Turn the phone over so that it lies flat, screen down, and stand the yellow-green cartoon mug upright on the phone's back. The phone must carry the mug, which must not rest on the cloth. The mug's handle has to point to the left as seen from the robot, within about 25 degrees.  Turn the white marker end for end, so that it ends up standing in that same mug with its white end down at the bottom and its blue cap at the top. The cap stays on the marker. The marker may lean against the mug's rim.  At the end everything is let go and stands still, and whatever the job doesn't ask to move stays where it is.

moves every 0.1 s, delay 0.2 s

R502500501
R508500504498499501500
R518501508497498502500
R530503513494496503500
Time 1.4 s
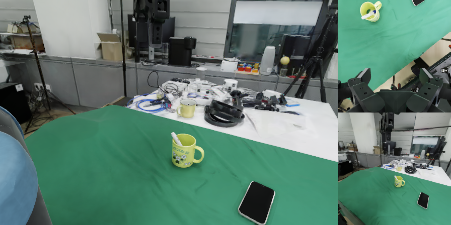C526 R489513348496600499538500408085

R543507518492495505500
R556512523490493506500
R569519527488492508500
R581528530487490509500
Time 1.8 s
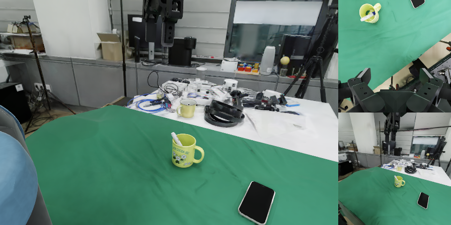C526 R495514351494600495541498409085

R591538532485489511500
R598551533485488513500
R604564532484487515500
R580555524488490512500
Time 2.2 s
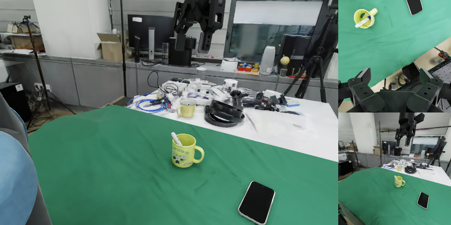C526 R514519358488598484548492413085

R582566521488489513500
R582578518488489514500
R588594515487488516500
R569579511490490513500
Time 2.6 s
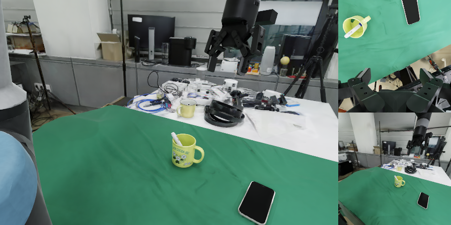C526 R536532365480594472557488419085

R569590507490490514500
R566600502490489515500
R566613498490489517500
R551592497492491514500
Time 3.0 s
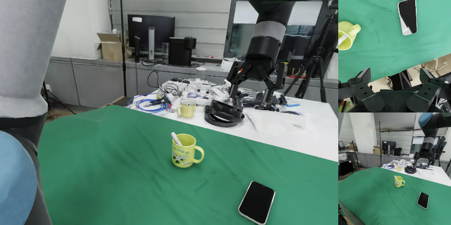C526 R554552369473588462566488426085

R546598493492491515500
R540599489492491515500
R537604486493491515500
R532603484493491515500
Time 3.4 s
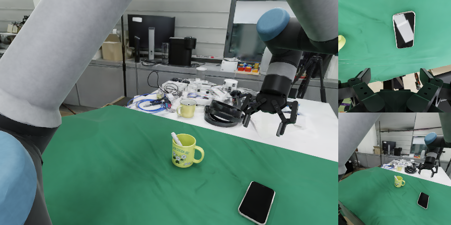C526 R567573369467582454572490431085

R525595483494493514500
R518580484495494512500
R511560487496496509500
R506540490498497506500
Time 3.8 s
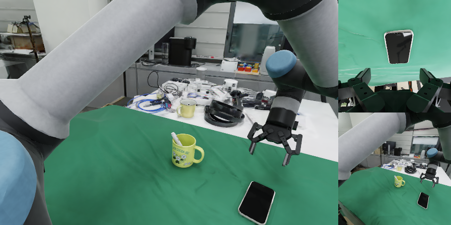C526 R576599366461575446578496438085

R503524493499498504500
R501513495
R500508497
R500505498
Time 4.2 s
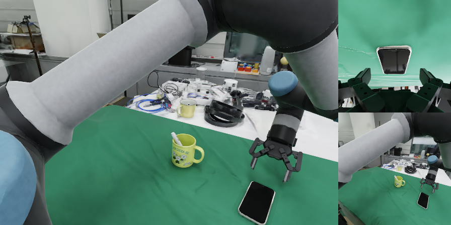C526 R579610363458571444580499440085

R499503498
R499503498
R499502499
hold
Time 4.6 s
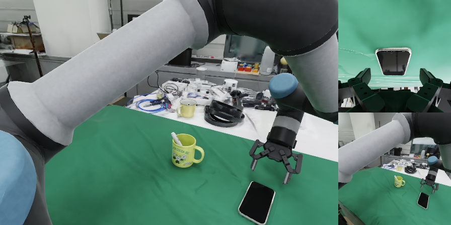C526 R579611363458571443580500441085

hold
hold
hold
hold
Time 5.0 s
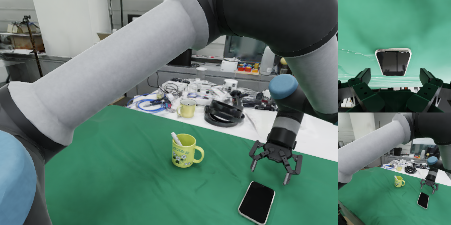C526 R579612363458571443580500441085

R496502498
R493505496
R492509496
R493511496
R496513498
R498515499
R499516499
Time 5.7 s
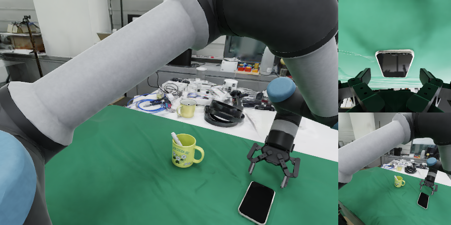C526 R577614362458570443580501441085

R499518500
R499515500
R499512500
R500508500
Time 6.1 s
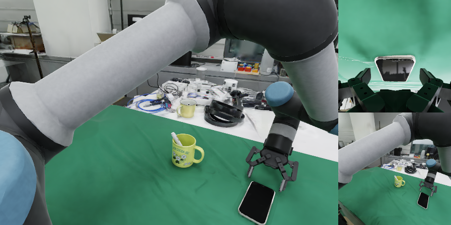C526 R577617361458571443580500441085

R500505500
R500502500
hold
hold
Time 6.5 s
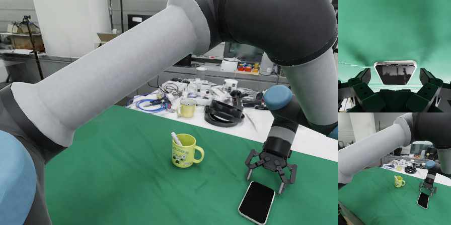C526 R576620361458571443580500441085

hold
R500501500500500500460
R500501500500500500460
R500501500500500500460
hold
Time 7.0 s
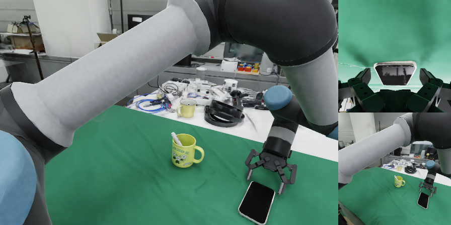C526 R576620361458571443580500441085

R500494500501501499460
R500485500503502497460
R500477498508506493460
R500469497513509489460
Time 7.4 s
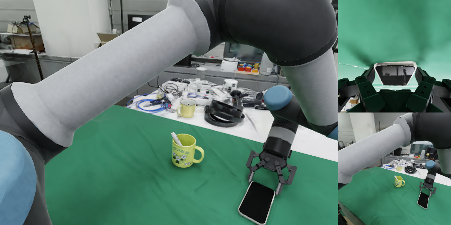C526 R576620361458571443580500440070

R500465496517512485490
R500462495520513483490
R500462495520514481490
R500461495521514480490
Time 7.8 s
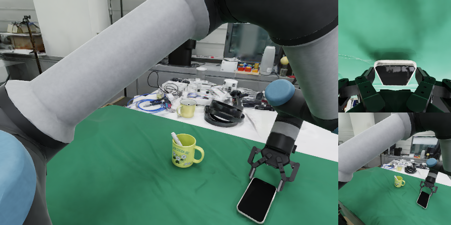C526 R576615360460578452576500436070

R500462495520515479490
R500463495520515478490
R499465495519515478490
R499466495518515477490
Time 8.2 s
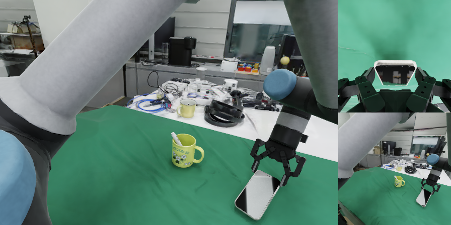C526 R576608359468589468569500428070

R500469495517514477490
R500471496516514477490
R500476497514512481490
R500480497511509484490
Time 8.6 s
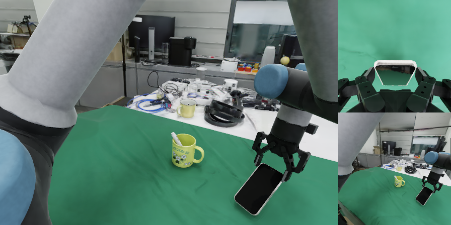C526 R575600358484598487559499419070

R500485498508506489490
R501489499505504493490
R501492500503502496490
R501494501
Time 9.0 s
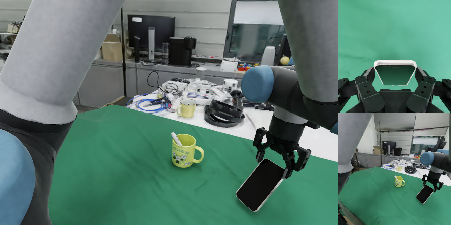C526 R575596357497600498552500414070

R501495501
R501495501
R501496501
R501497501
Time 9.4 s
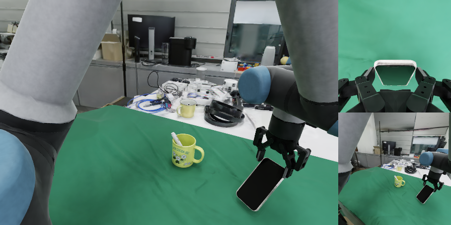C526 R575595357499600499550500414070

hold
hold
hold
hold
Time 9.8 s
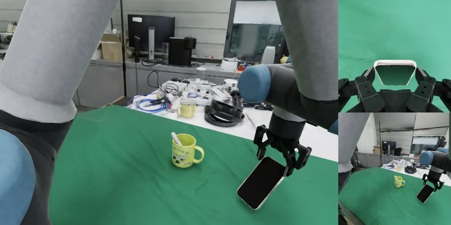C526 R576594357500600500550500414070

hold
R500498499501502497490
R500496498503504494490
R500491497506507488490
R500488496509511482490
R500486495511513478490
R499485494512514475490
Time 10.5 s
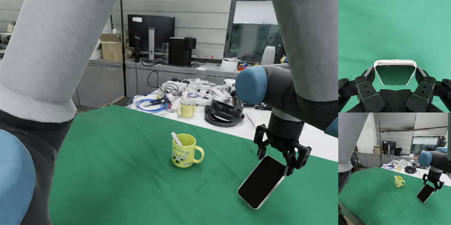C526 R576593357504600502548500412070

R499485494512515473490
R499486494511515472490
R499487494510516471490
R499489494509516471490
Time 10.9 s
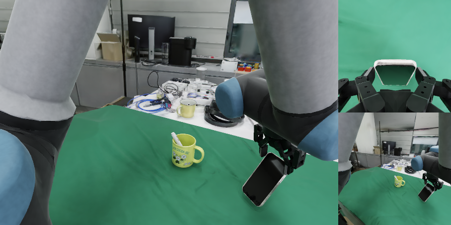C526 R576591356522597509539500408070

R498492494508516471490
R498495493508516471490
R498499493506515471490
R498501493506515471490
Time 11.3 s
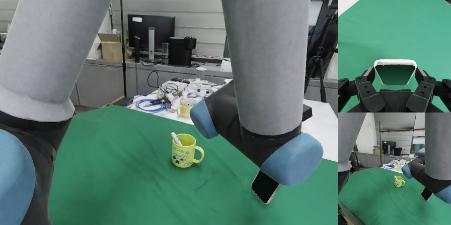C526 R576587354549587512525499403070

R498504493504515470490
R497507493503516470490
R497509493502516470490
R497511493502516470490
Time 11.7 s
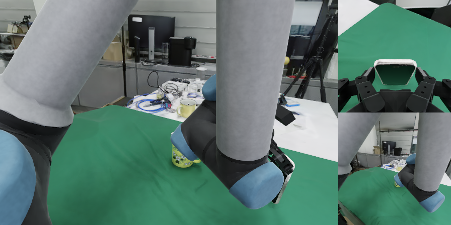C526 R577587353570571508512499401070

R498514493501516470490
R498516493500515470490
R493516495500512476490
R487516497499509483490
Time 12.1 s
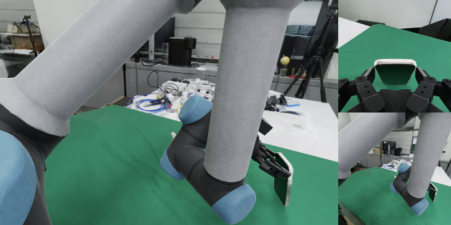C526 R577589351586551498499499400070

R486513498499506490490
R483513500500504496490
R481512501500502501490
R483511501
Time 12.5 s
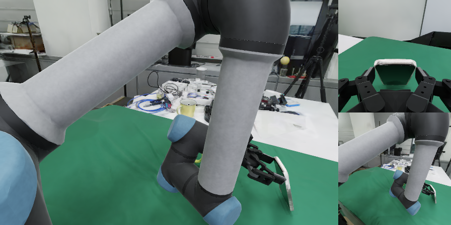C526 R576591350592537491490500400070

R481512501500500505490
R480513501500500507490
R481513501500500507490
R480513502500500508490
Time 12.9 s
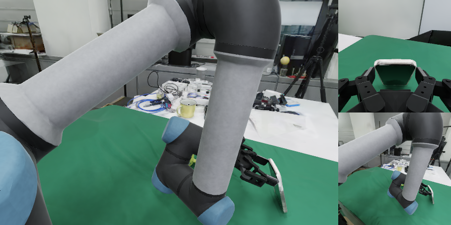C526 R572593351592537490489500401070

R480515502501500509490
R482514502500500508490
R481516502500500509490
R481517502500500509490
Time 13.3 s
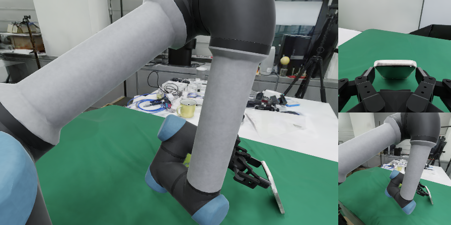C526 R567596351590543490488501401070

R483516501500500509490
R483518501501500509490
R483519501501500509490
R484517501501499508490
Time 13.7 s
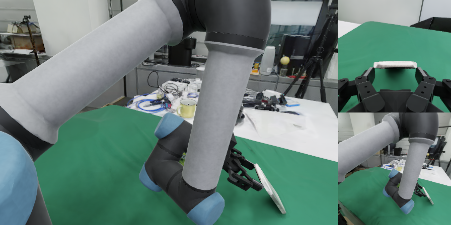C526 R563600352587549490488500401070

R484519502500499508490
R484519502500499509490
R486518502500500508490
R486519501500500508490
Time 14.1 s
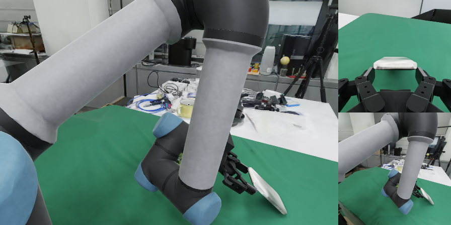C526 R560603352583555491488501401070

R487521501500500508490
R488519501500500508490
R488521501501500508490
R488523501501499508490
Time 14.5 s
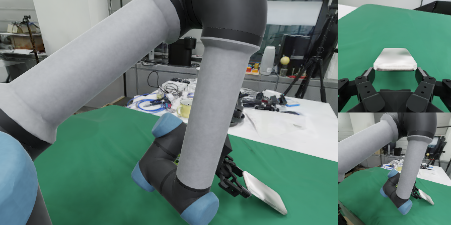C526 R557607352580560491488500401070

R490521500501499507490
R490523500500499508490
R491524499500500508490
R492523499500500507490
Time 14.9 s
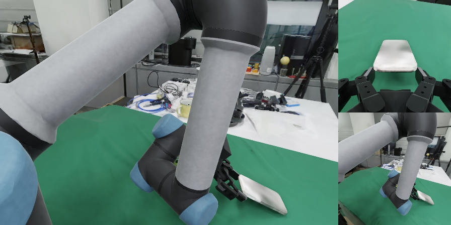C526 R555612353576564492489501401070

R493521499500500507490
R494520499500500506490
R495515499500500505490
R496512499499500504490
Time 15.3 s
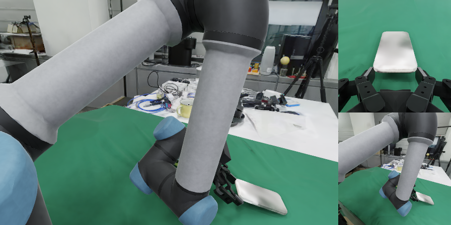C526 R554616353573568492489501401070

R497508498
R498506498
R498505498499500501515
R499505499500500501515
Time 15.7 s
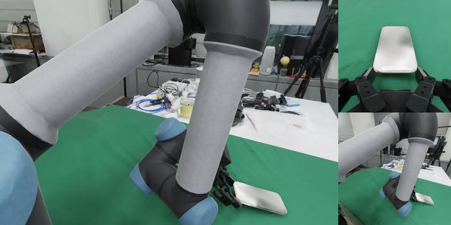C526 R553618353571570492489500401070

R499493499500500500515
R499482499500500500515
R499460499500500500465
R499440500500500500460
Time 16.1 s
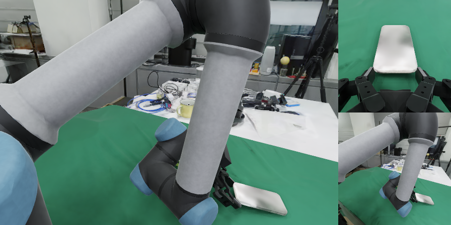C526 R553619353570571492489500401076

R493428506500500500460
R488421512500500500460
R477422523500500500460
R469425531500500500474
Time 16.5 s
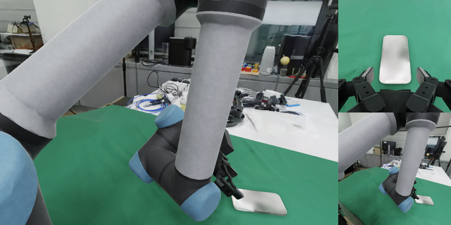C526 R552607353570571492489500401068

R465432535500500499487
R464438536500500499490
R469451530
R475462524
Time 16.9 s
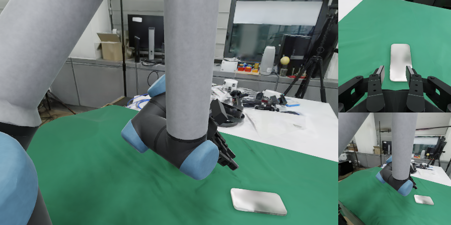C526 R548592359570571492489500401038

R484474517
R490484511
R495490506
R498494504
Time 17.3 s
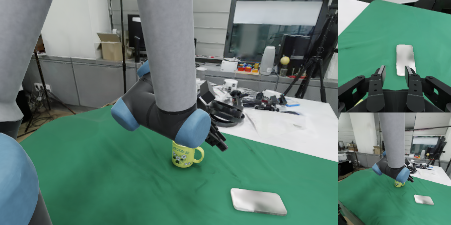C526 R540580366570571492489499401034

R499495502
R500496502
R500497502
R500498501
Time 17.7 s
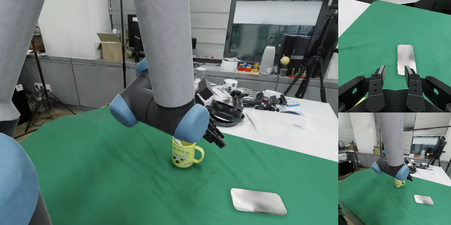C526 R539579367570571492489499401034

hold
hold
hold
hold
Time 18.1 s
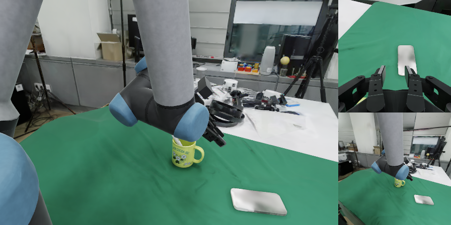C526 R539578367570571492489500401034

R500502501500500501500
R499507506501499505500
R496515513502499510500
R493524521503498516500
R488531529504498523500
R483536535505499529500
R476537539507500535500
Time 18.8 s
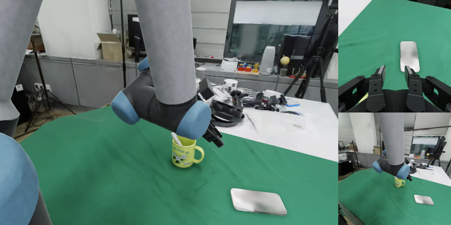C526 R539580369567574493490500401034

R468535542508502540500
R461529542509504544500
R454520542509506546500
R449509540509509547500
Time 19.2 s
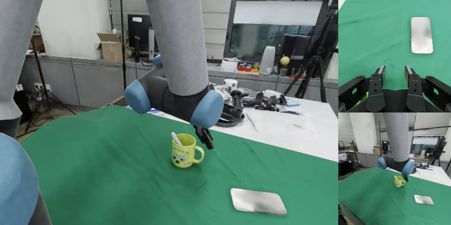C526 R533590379543590498490503401034

R447497539508511547500
R447486536508513546500
R450477534507514544500
R455470531506514540500
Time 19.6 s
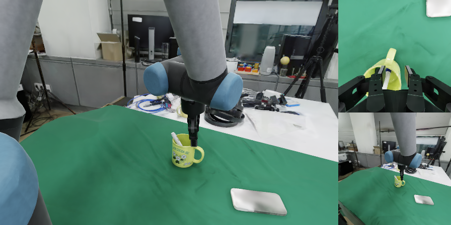C526 R522594389506600504483505402034

R462467527505513535500
R470469522504512529500
R479475516503509521500
R487483510502506514500
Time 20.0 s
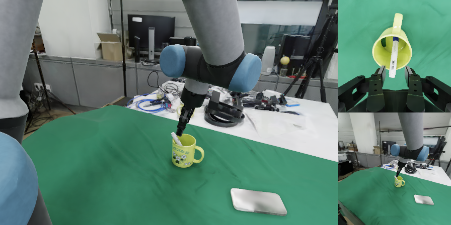C526 R511589396477597510472503404034

R493489506501504508500
R497494503501502504500
R499497501
hold
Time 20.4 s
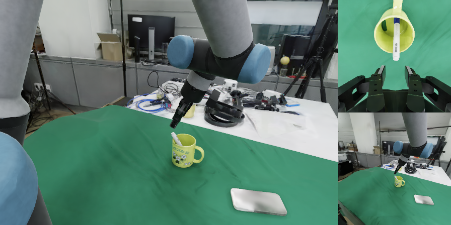C526 R506584400462591514465500406034

hold
hold
hold
hold
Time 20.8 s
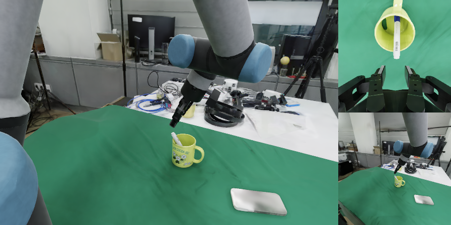C526 R506583400461591515465500406034

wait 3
R499505499500502500500
R498509497500503500500
R498514498500503500500
R499518498
R499520499
R499522499
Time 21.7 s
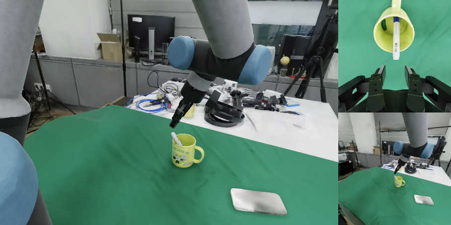C526 R506584400461591516463501407034

R499523499
R499523499
R499523499
R499522499
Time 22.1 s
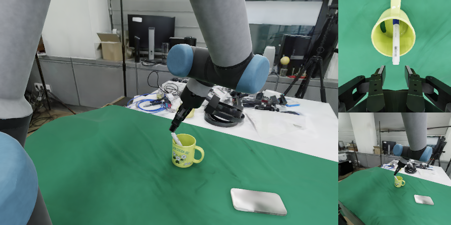C526 R506588400461591517462501408034

R499519499
R499515499
R499511499
R499508499
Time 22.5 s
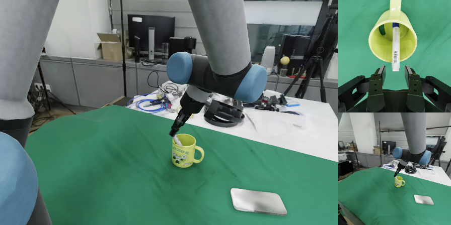C526 R506593400461591517462501408034

R499506499
R499505499
R499504500
R499502500
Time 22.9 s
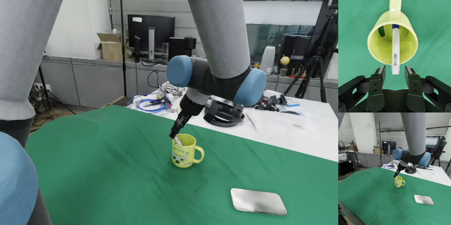C526 R506594400461591517462501408034

R500502500499500500465
R500501500500500500465
R500500500500500500465
hold
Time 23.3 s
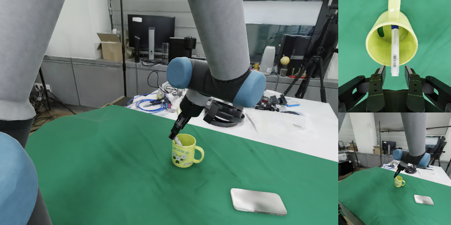C526 R506595399461591516462500408034

R500499501500500500475
R500499501500500500487
R499492501500500500486
R498485501500500500486
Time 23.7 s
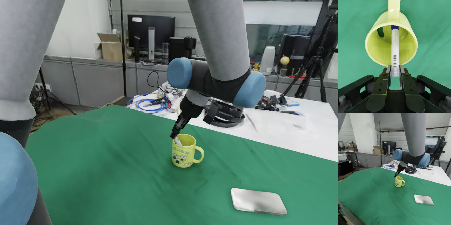C526 R506595399461591516462500408014

R494479503499500497490
R490474505498500494490
R488476507497500491490
R487480507496500489490
R486484507495500488490
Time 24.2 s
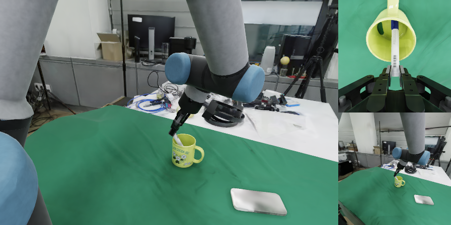C526 R505592400462591515461499408014

R486486507495500487490
R484486507494499483490
R483485508492499480490
R482484508491499476490
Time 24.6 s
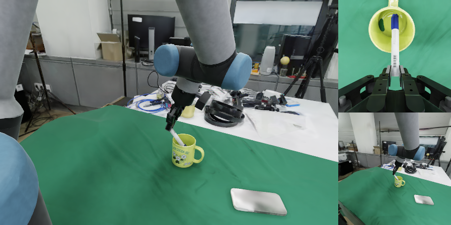C526 R501588401471595511461499408014

R482483508490500473490
R484483505490500473490
R485484503491500474490
R486485499492500477490
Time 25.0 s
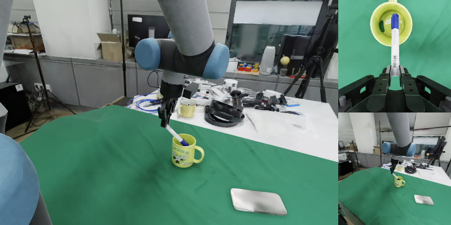C526 R497586403488599503462498408014

R487486496494500480490
R488487493494500482490
R489489491495500483490
R492491493496500487490
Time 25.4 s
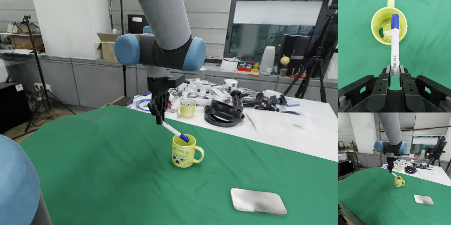C526 R493583402507600495461499408014

R492492492496499488490
R493493492496499488490
R493493492496499490490
R491489488496500489490
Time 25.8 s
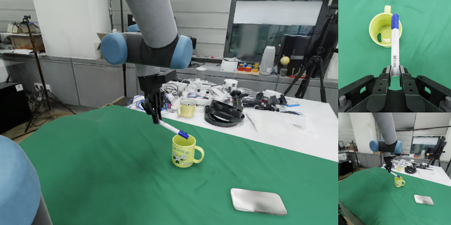C526 R491582400519598491461499408014

R490484484496500488490
R490481483496500489490
R490480482497500490490
R493484487498500493490
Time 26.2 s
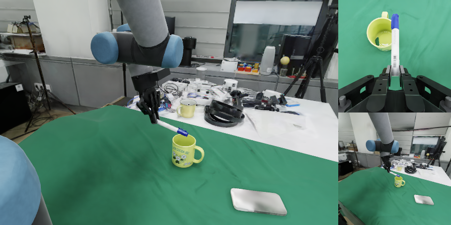C526 R489580398528595488461499408014

R495488491499500496490
R497492495
R499494497
R499496498
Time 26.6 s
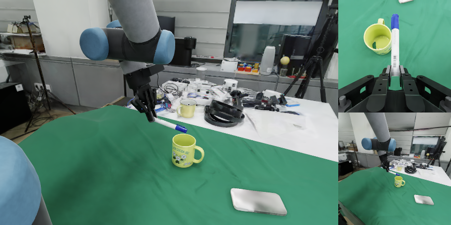C526 R487577394534593486461500408014

R500497499
R500497499
R500498500
hold
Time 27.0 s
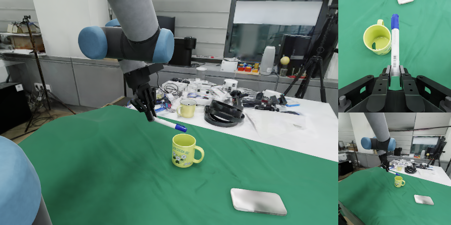C526 R487576394534593485461500408014

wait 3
R501506499
R503520496500500499490
R506541491499500498490
R509564483499500497490
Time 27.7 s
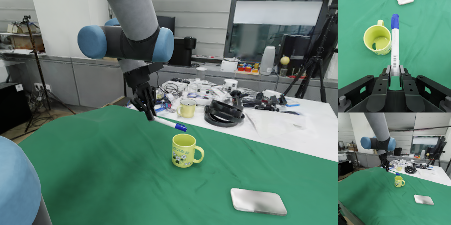C526 R487575394534593486461500408014

R511582474498500497490
R511592464498500496490
R509593456498500496490
R507586452498500496490
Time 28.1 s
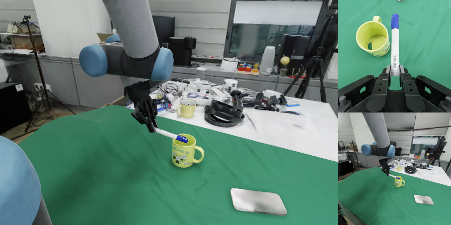C526 R489588391536592485462500408014

R504573453498500496490
R502555461498500497490
R501536472
R501522483
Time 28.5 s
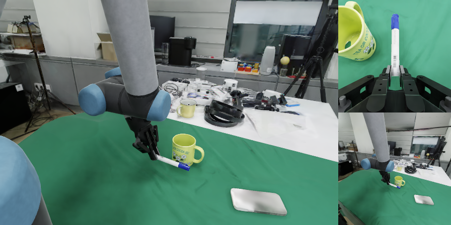C526 R490608381539591484462500408014

R501512490
R501507495
R501504497
R501503498
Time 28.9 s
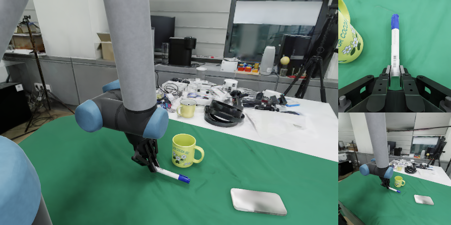C526 R490615376541590483462500408014

R501502498
R501502499
R500501499
hold
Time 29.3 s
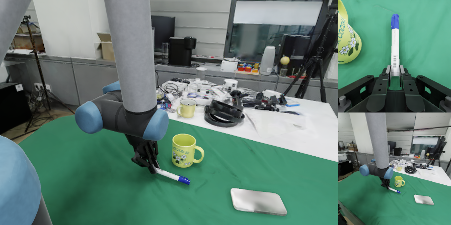C526 R491615375541590483462500408014

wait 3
R500503501
R500506501
R500508501
R500509501
R500508501
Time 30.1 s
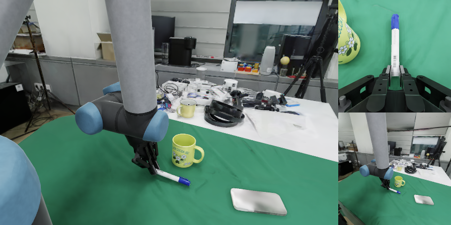C526 R491616375541590483462500408014

R500507501
R500504502
R500503502
R500501502
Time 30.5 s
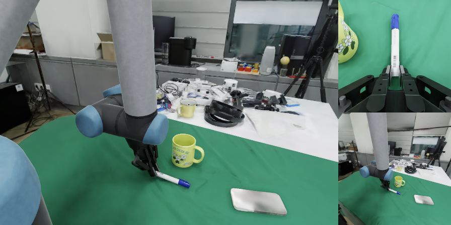C526 R490618374541590483462499408014

R501501502
R500501502501500500522
R500501502501500500522
R502494500501500502522
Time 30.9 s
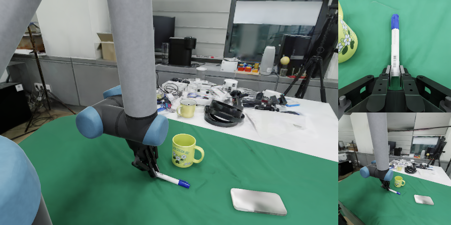C526 R491619375541590483462500408014

R504486499501500503522
R513480495504500510517
R522475490506500516500
R529473487509500522500
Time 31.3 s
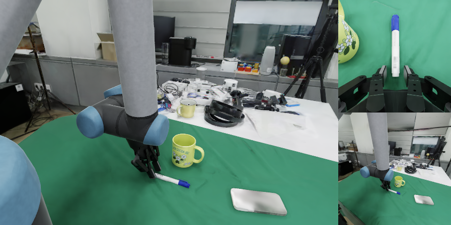C526 R491618375540590484462500408033

R534472485510500525500
R536471484511500527500
R536471483512500527500
R537471483512500528500
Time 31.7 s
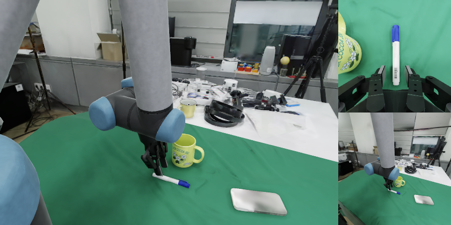C526 R497612373525596489462499408034

R537470482512500528500
R534472483511500526500
R532473485511500524500
R526478488509500519500
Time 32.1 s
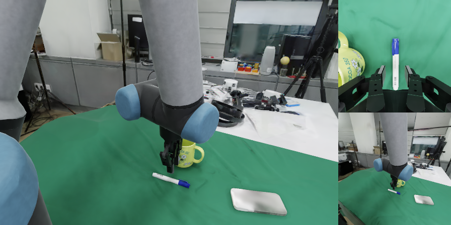C526 R506606369502600498462499408034

R521482491507500515500
R514487494505500510500
R508491496503500506500
R505494498502500503500
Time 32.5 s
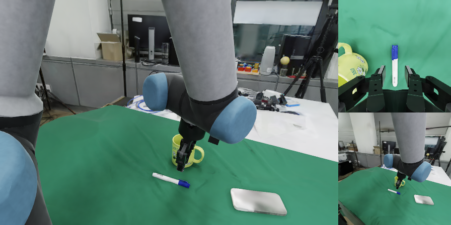C526 R512601366486599505462499408034

R502496499
R501497500
R501497500
R500498500
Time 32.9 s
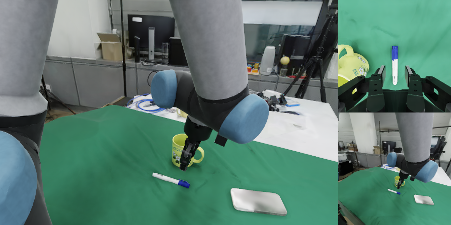C526 R514600365481598508462500407034

R500498500
hold
hold
hold
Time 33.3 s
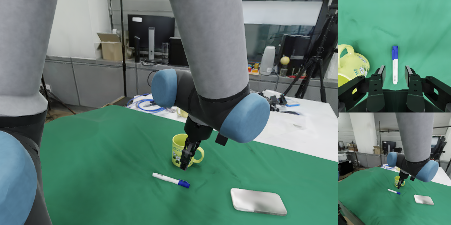C526 R514599365481598508462500408034

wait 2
R499505500
R499510500
R499514500
R498518500
R498519499
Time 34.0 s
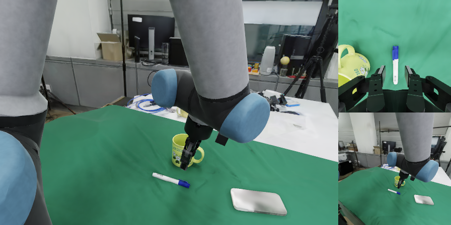C526 R515599365481598508462500408034

R498520499
R498521499
R498521499
R498521499
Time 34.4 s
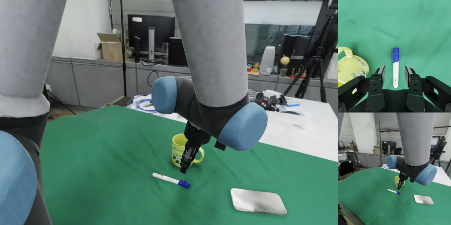C526 R515603365481598508462501408034

R498521499
R498521499
R498521499
R498521499
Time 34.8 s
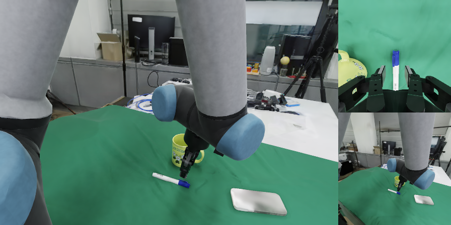C526 R515607365481598508462501408034

R498521499
R498521499
R498521499
R498520500
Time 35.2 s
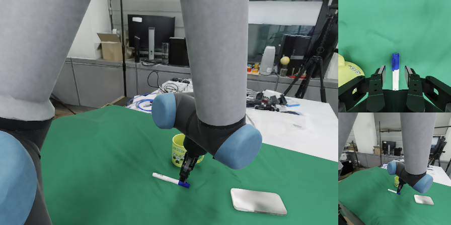C526 R515612365481598508462500408034

R499519500
R499516500
R500513500
R500509500
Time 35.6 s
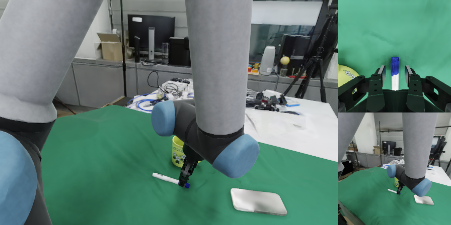C526 R514617365481598508462500408034

R500506500
R500504500
R500503500
R500502500
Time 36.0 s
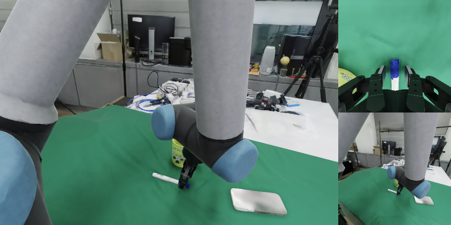C526 R514619365481598508462500408034

hold
R500501500500499500465
R500501500500499500465
R500501500500499500465
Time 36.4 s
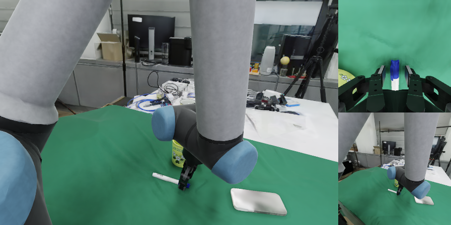C526 R514619365481598508462500408034

hold
R499500500500500500475
R499500500500500500486
R499490500500500500486
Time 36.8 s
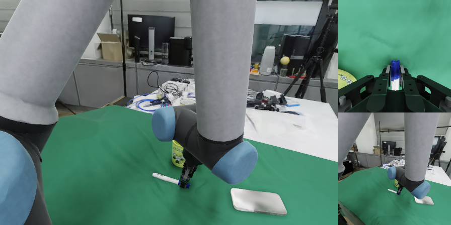C526 R514620365481598508463500407014

R499481500500500500486
R507465506
R514452512499500499490
R522443520
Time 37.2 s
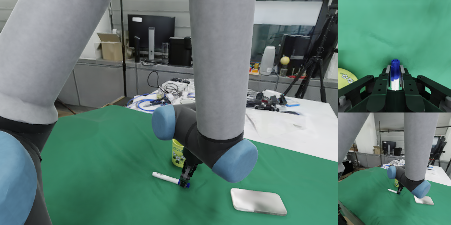C526 R514618365481598508463500407014

R528438525
R531435529499501498490
R533434530
R532437529
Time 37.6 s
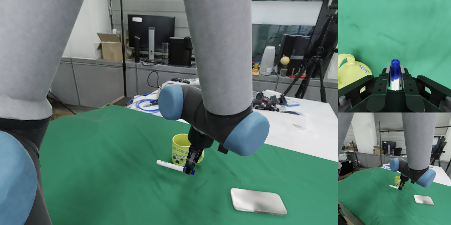C526 R519607369481598507463500407014

R531441528500500498490
R525452522
R519462517
R513474511
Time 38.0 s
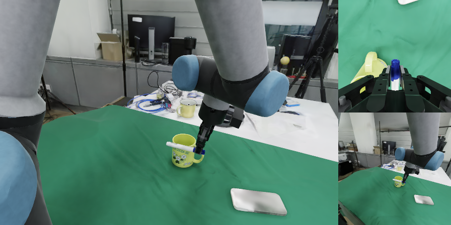C526 R525594375482598507463499407014

R508483507
R504490504
R502493502
R501495501
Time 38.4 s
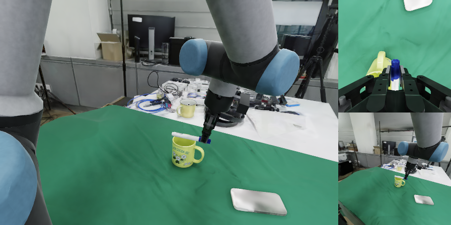C526 R530586379483598507463500407014

R501497501
R500498500
hold
hold
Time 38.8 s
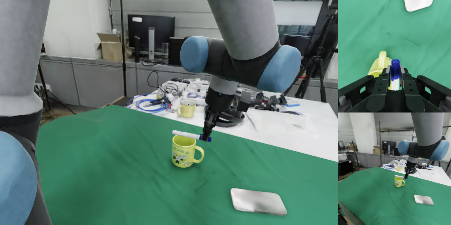C526 R530584380483598507463500407014

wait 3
R502501504497500495490
R505500508495500489490
R507500512493500485490
R509499515492500481490
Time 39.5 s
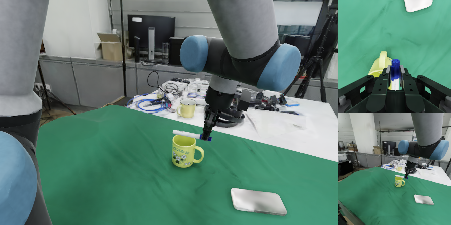C526 R531584380485599506463500407014

R509500517492500480490
R509500518492500479490
R508500519492501479490
R508500520492501479490
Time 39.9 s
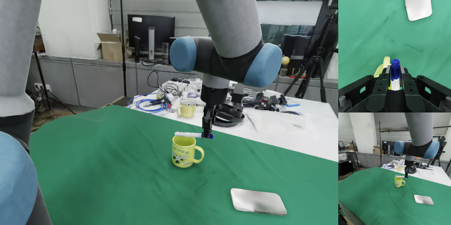C526 R532584383499600500463500407014

R504501518491500478490
R501501517491500477490
R496502514491500476490
R491502511491500476490
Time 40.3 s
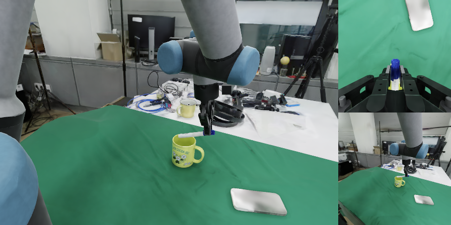C526 R534583387516598493462500407014

R488503510491500477490
R486504508491500478490
R484506507491500479490
R484508506492500480490
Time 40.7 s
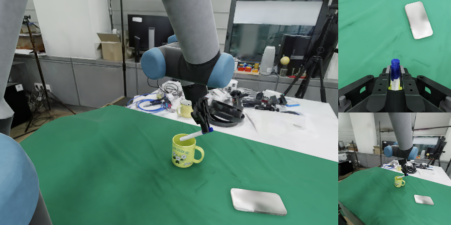C526 R532583390535592486462500407014

R484510506492500482490
R484511506493500483490
R485512506493500484490
R486513506494500484490
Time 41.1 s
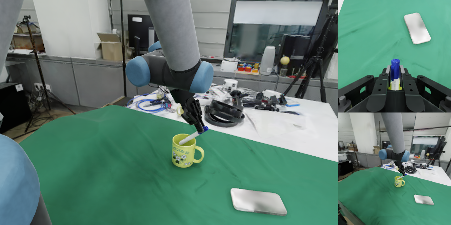C526 R529584392550584480462500407014

R487514506494500485490
R487515506494500486490
R488516506495500487490
R488516505495500488490
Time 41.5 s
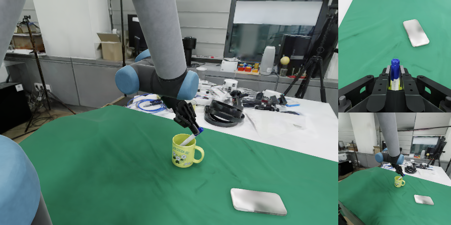C526 R525587393561575475462500407014

R489517505495500488490
R489517505495500488490
R491515504496500490490
R493513504496500491490
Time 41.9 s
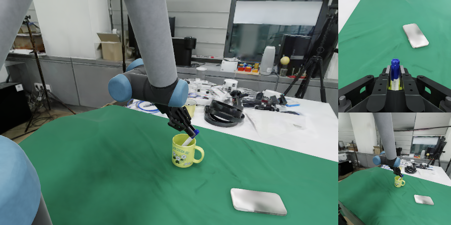C526 R522590394568568472462500407014

R495510503497500494490
R497507502498500496490
R498505501
R499504500
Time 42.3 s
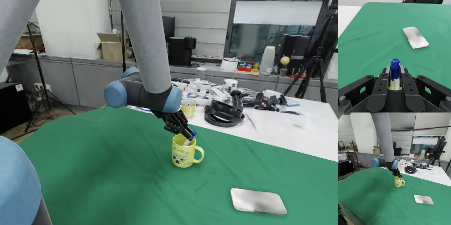C526 R520593395573561470462500407014

R500504500499500500516
R500504500499500500516
R494494503499500500514
R488484505500500500514
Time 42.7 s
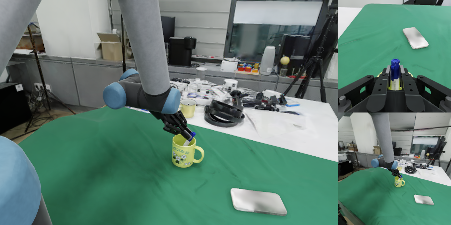C526 R520594395574560470462500407014

R488479508502499506511
R489477510505499513500
R493480512508499519500
R497484513510499524500
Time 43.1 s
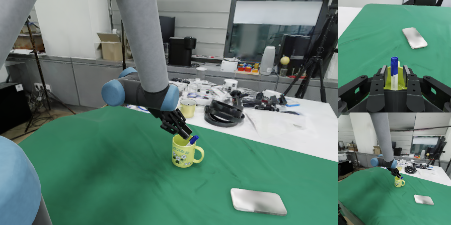C526 R518592396573561470462499407028

R500487512511499527500
R502488512512499529500
R503489512512499530500
R504489512512499530500
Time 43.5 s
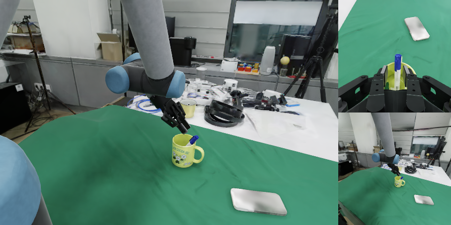C526 R517589399561575475463499407027

R504489513512499530500
R504488513513499530500
R504488513513499530500
R504488513513499530500
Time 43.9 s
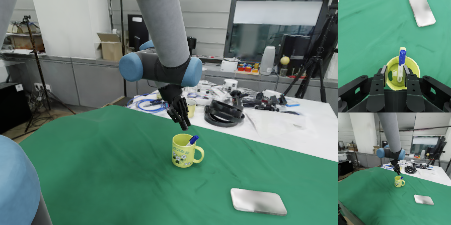C526 R517587401540590483464498407027

R504488513512499528500
R504488512511499527500
R503489510509499521500
R503490508508499516500
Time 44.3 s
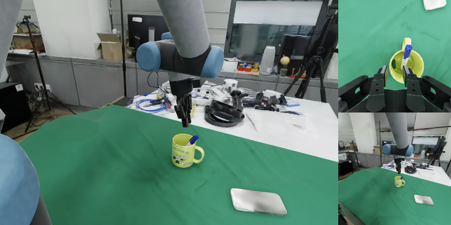C526 R518586404517598492465498406027

R503492505506500510500
R502493503504500506500
R502494502502500503500
R502495501
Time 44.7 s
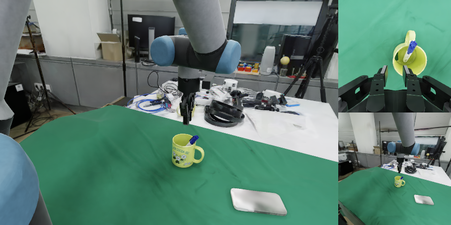C526 R518584406502600498466499406027

R502495501
R502496501
R501497501
R501498501
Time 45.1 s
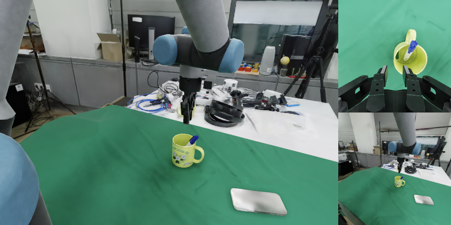C526 R518584406500600499466499406027

hold
hold
hold
hold
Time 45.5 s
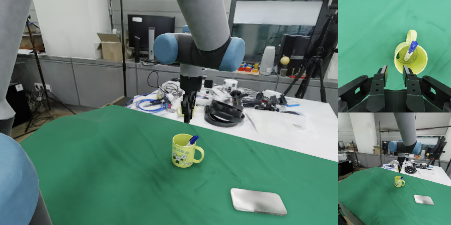C526 R519583407500600500466500406027

hold
R500506499
R501510499
R501514499
R500518498
R499521498
R499522498
R499523498
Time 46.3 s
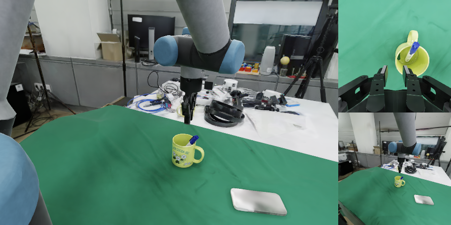C526 R519585407501600500466500406027

R499523498
R499523497
R499523497
R499523497
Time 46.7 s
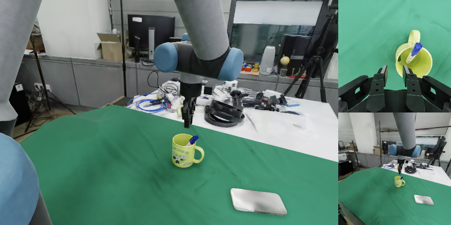C526 R519589407501600500466500406027

R499523497
R498523497
R498523497
R498523497
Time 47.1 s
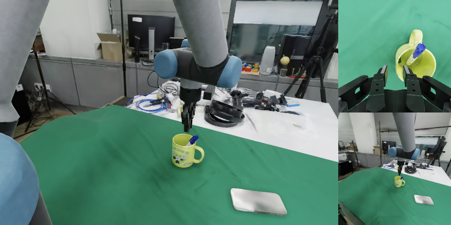C526 R519593407501600500466500406027

R498523497
R499522497
R499522498
R499518498
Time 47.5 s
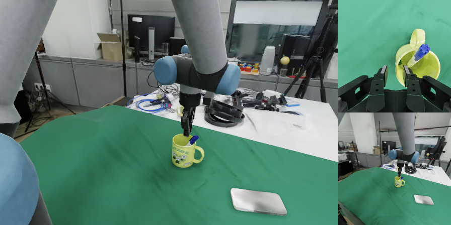C526 R519597407501600500466500406027

R498515497
R498511497
R498508497
R498507497
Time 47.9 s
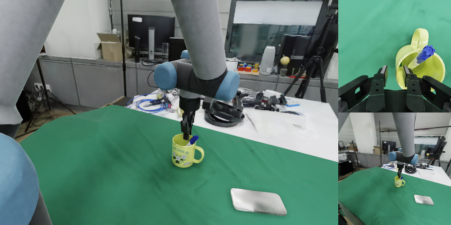C526 R519601407501600500466500406027

R498506497
R499505498
R499503498
R500502499500500501472
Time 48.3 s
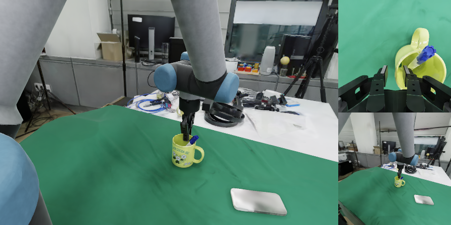C526 R519602407500600500466500406027

R500501499500500500472
R500500500500500500472
hold
R500499501501500500482
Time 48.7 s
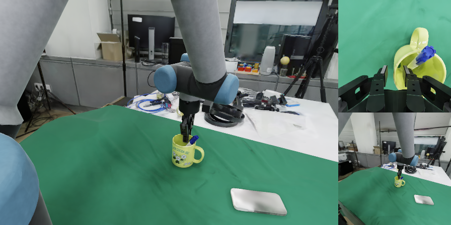C526 R519603406500600499466499406023

R500499501501500500494
R500493501500500500494
R500487501500500500494
R500478501
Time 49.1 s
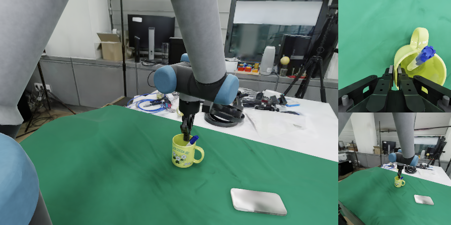C526 R519604406500600500466500406006

R501470501
R501470502
R501473502
R502480503
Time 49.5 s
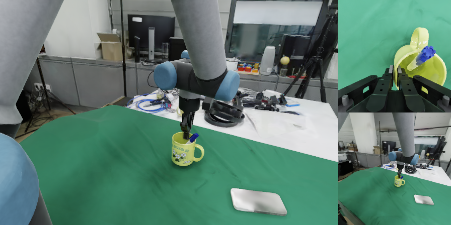C526 R519600406499600499466499406006

R502486503
R502490503
R502492503
R502493503
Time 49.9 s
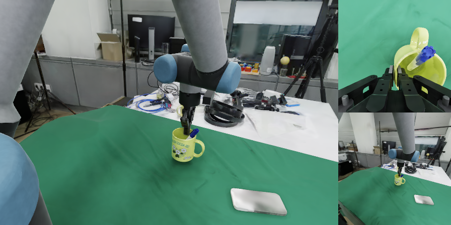C526 R518596406499600499466499406006

R502494502
R501496502
R501498501
hold
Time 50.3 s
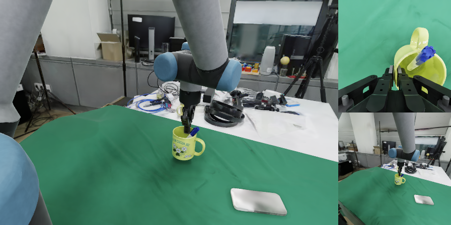C526 R519595406500600499466499406006

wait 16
R507500494500504500494
R527500478500515500494
R554501453500532500494
R582501423501550500494
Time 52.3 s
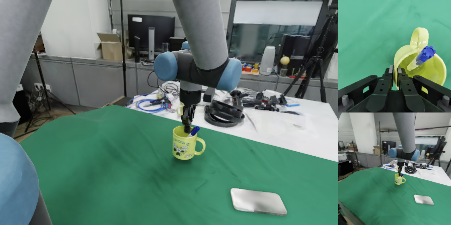C526 R519595406500600499465499406006

R601500393501566500494
R584499409501556499494
R584499392501563499494
R578499383500566499494
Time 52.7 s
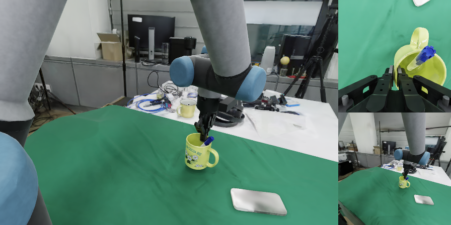C526 R533596394499600499441499419006

R560498405500553499494
R555498399500555499494
R545498406500551499494
R535498420500543499494
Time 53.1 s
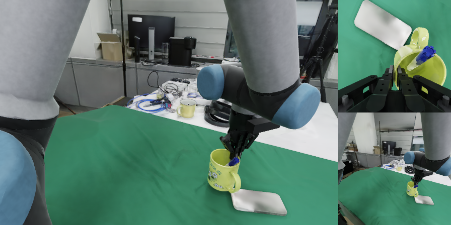C526 R554596365499600499406499465006

R524498443501531499494
R515497464501519499494
R509497481501510500494
R505497491501505500494
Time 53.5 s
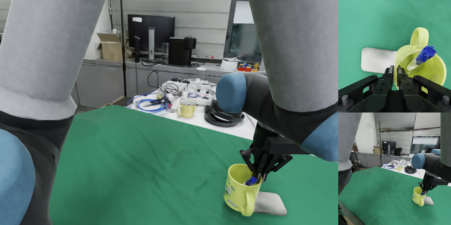C526 R562597346499600499400499500006

R504497496
R502497498
R502497499
R501497500
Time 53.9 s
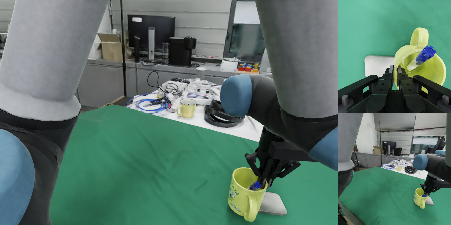C526 R564597342499600500400499507006

hold
hold
hold
hold
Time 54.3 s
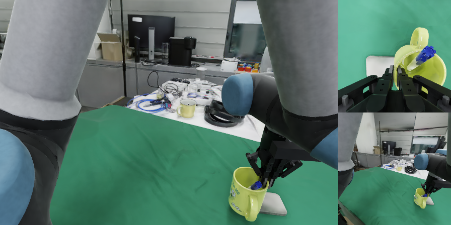C526 R564596342500600500400499507006

hold
R500501501499512500494
R500501501499525500494
R500501501499545500494
R500501500500562500494
R500501500500574500494
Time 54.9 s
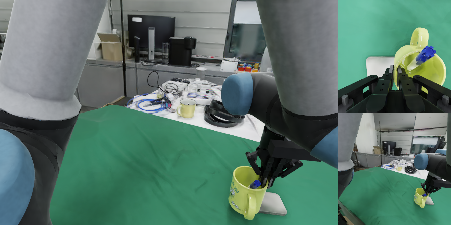C526 R564596342500600500401500516006

R500501500500582500494
R500501500500586500494
R500501500500588500494
R500501500500589500494
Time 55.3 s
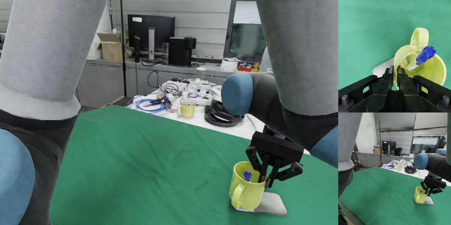C526 R564596342500600500425500566006

R500501500500590500494
R500501500500582500494
R500501500500575500494
R499505501500555500494
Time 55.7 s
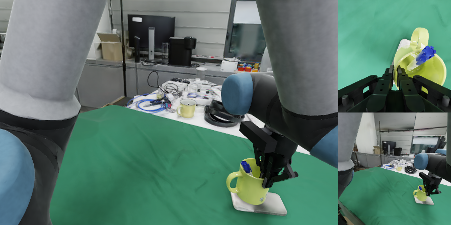C526 R564595342500600500485500599006

R499509502500536500494
R499513502500520500494
R498516501500510500494
R498514501500504500494
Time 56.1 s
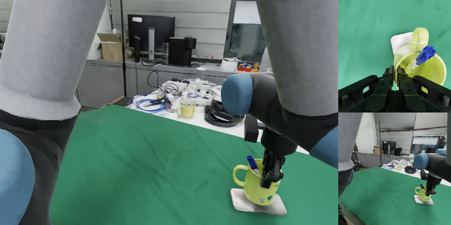C526 R564596343500600500535500594006

R498512500
R498509500
R498507500
R498505500
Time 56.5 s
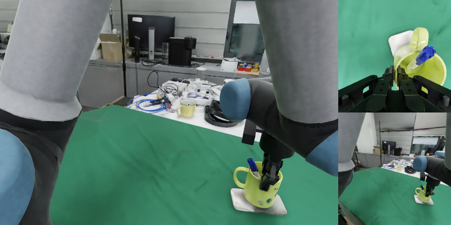C526 R564598343501600500541499591006

R498504500
R499504500499500501522
R499504500499500501522
R499495500500500501522
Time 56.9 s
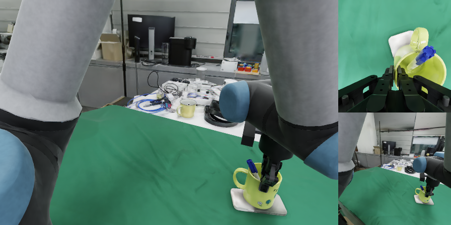C526 R564599343501600500541499591006

R500487500500500500522
R501466500500500500540
R502447500500500500540
R502431500500500499540
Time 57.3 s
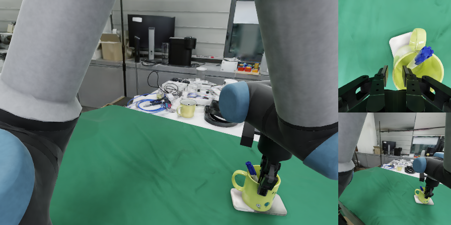C526 R563600343500600500541500591027

R502420500500500499540
R502422500500500499540
R502426500500500499534
R502441500500500499521
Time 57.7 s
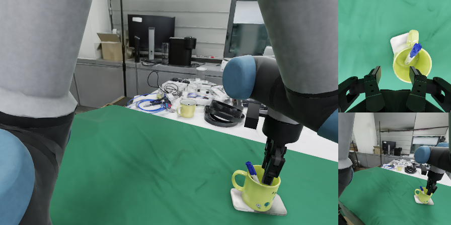C526 R564588343499600500541500591051

R501454500500500499517
R501468500500500499512
R501479500
R502487500
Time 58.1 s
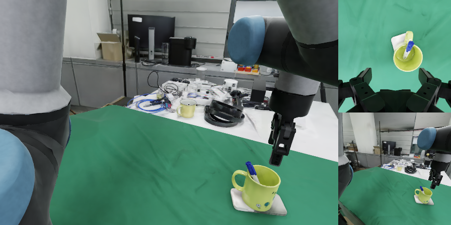C526 R564572343500600500540500591083

R502491500
R502493500
R502495500
R501497500
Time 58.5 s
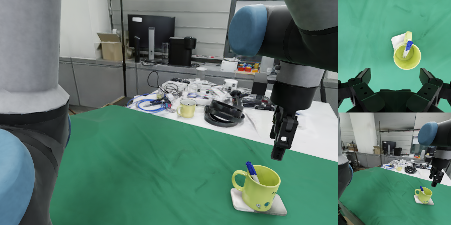C526 R564569343500600500540500591085

hold
hold
hold
hold
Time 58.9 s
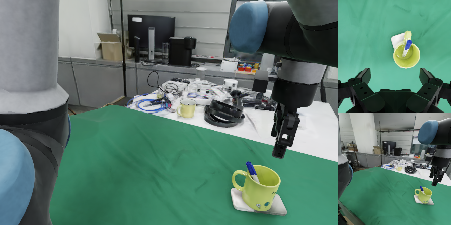C526 R564568343500600500540500591085

hold
hold
hold
hold
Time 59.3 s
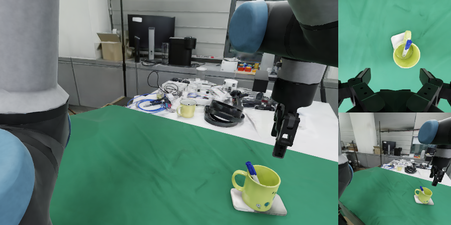C526 R564568343501600500540500591085

hold
hold
hold
hold
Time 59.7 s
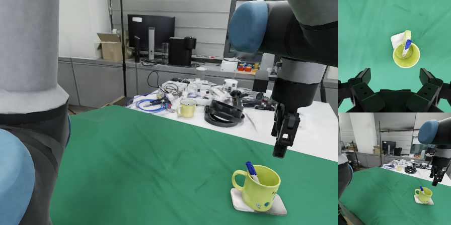C526 R564567343501600500540500591085

hold
hold
hold
hold
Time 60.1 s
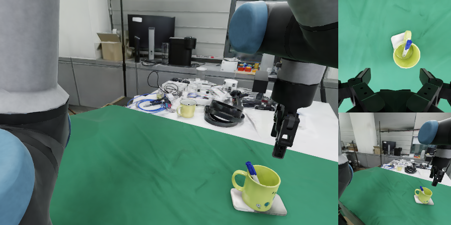C526 R564568343501600500540500591085

done
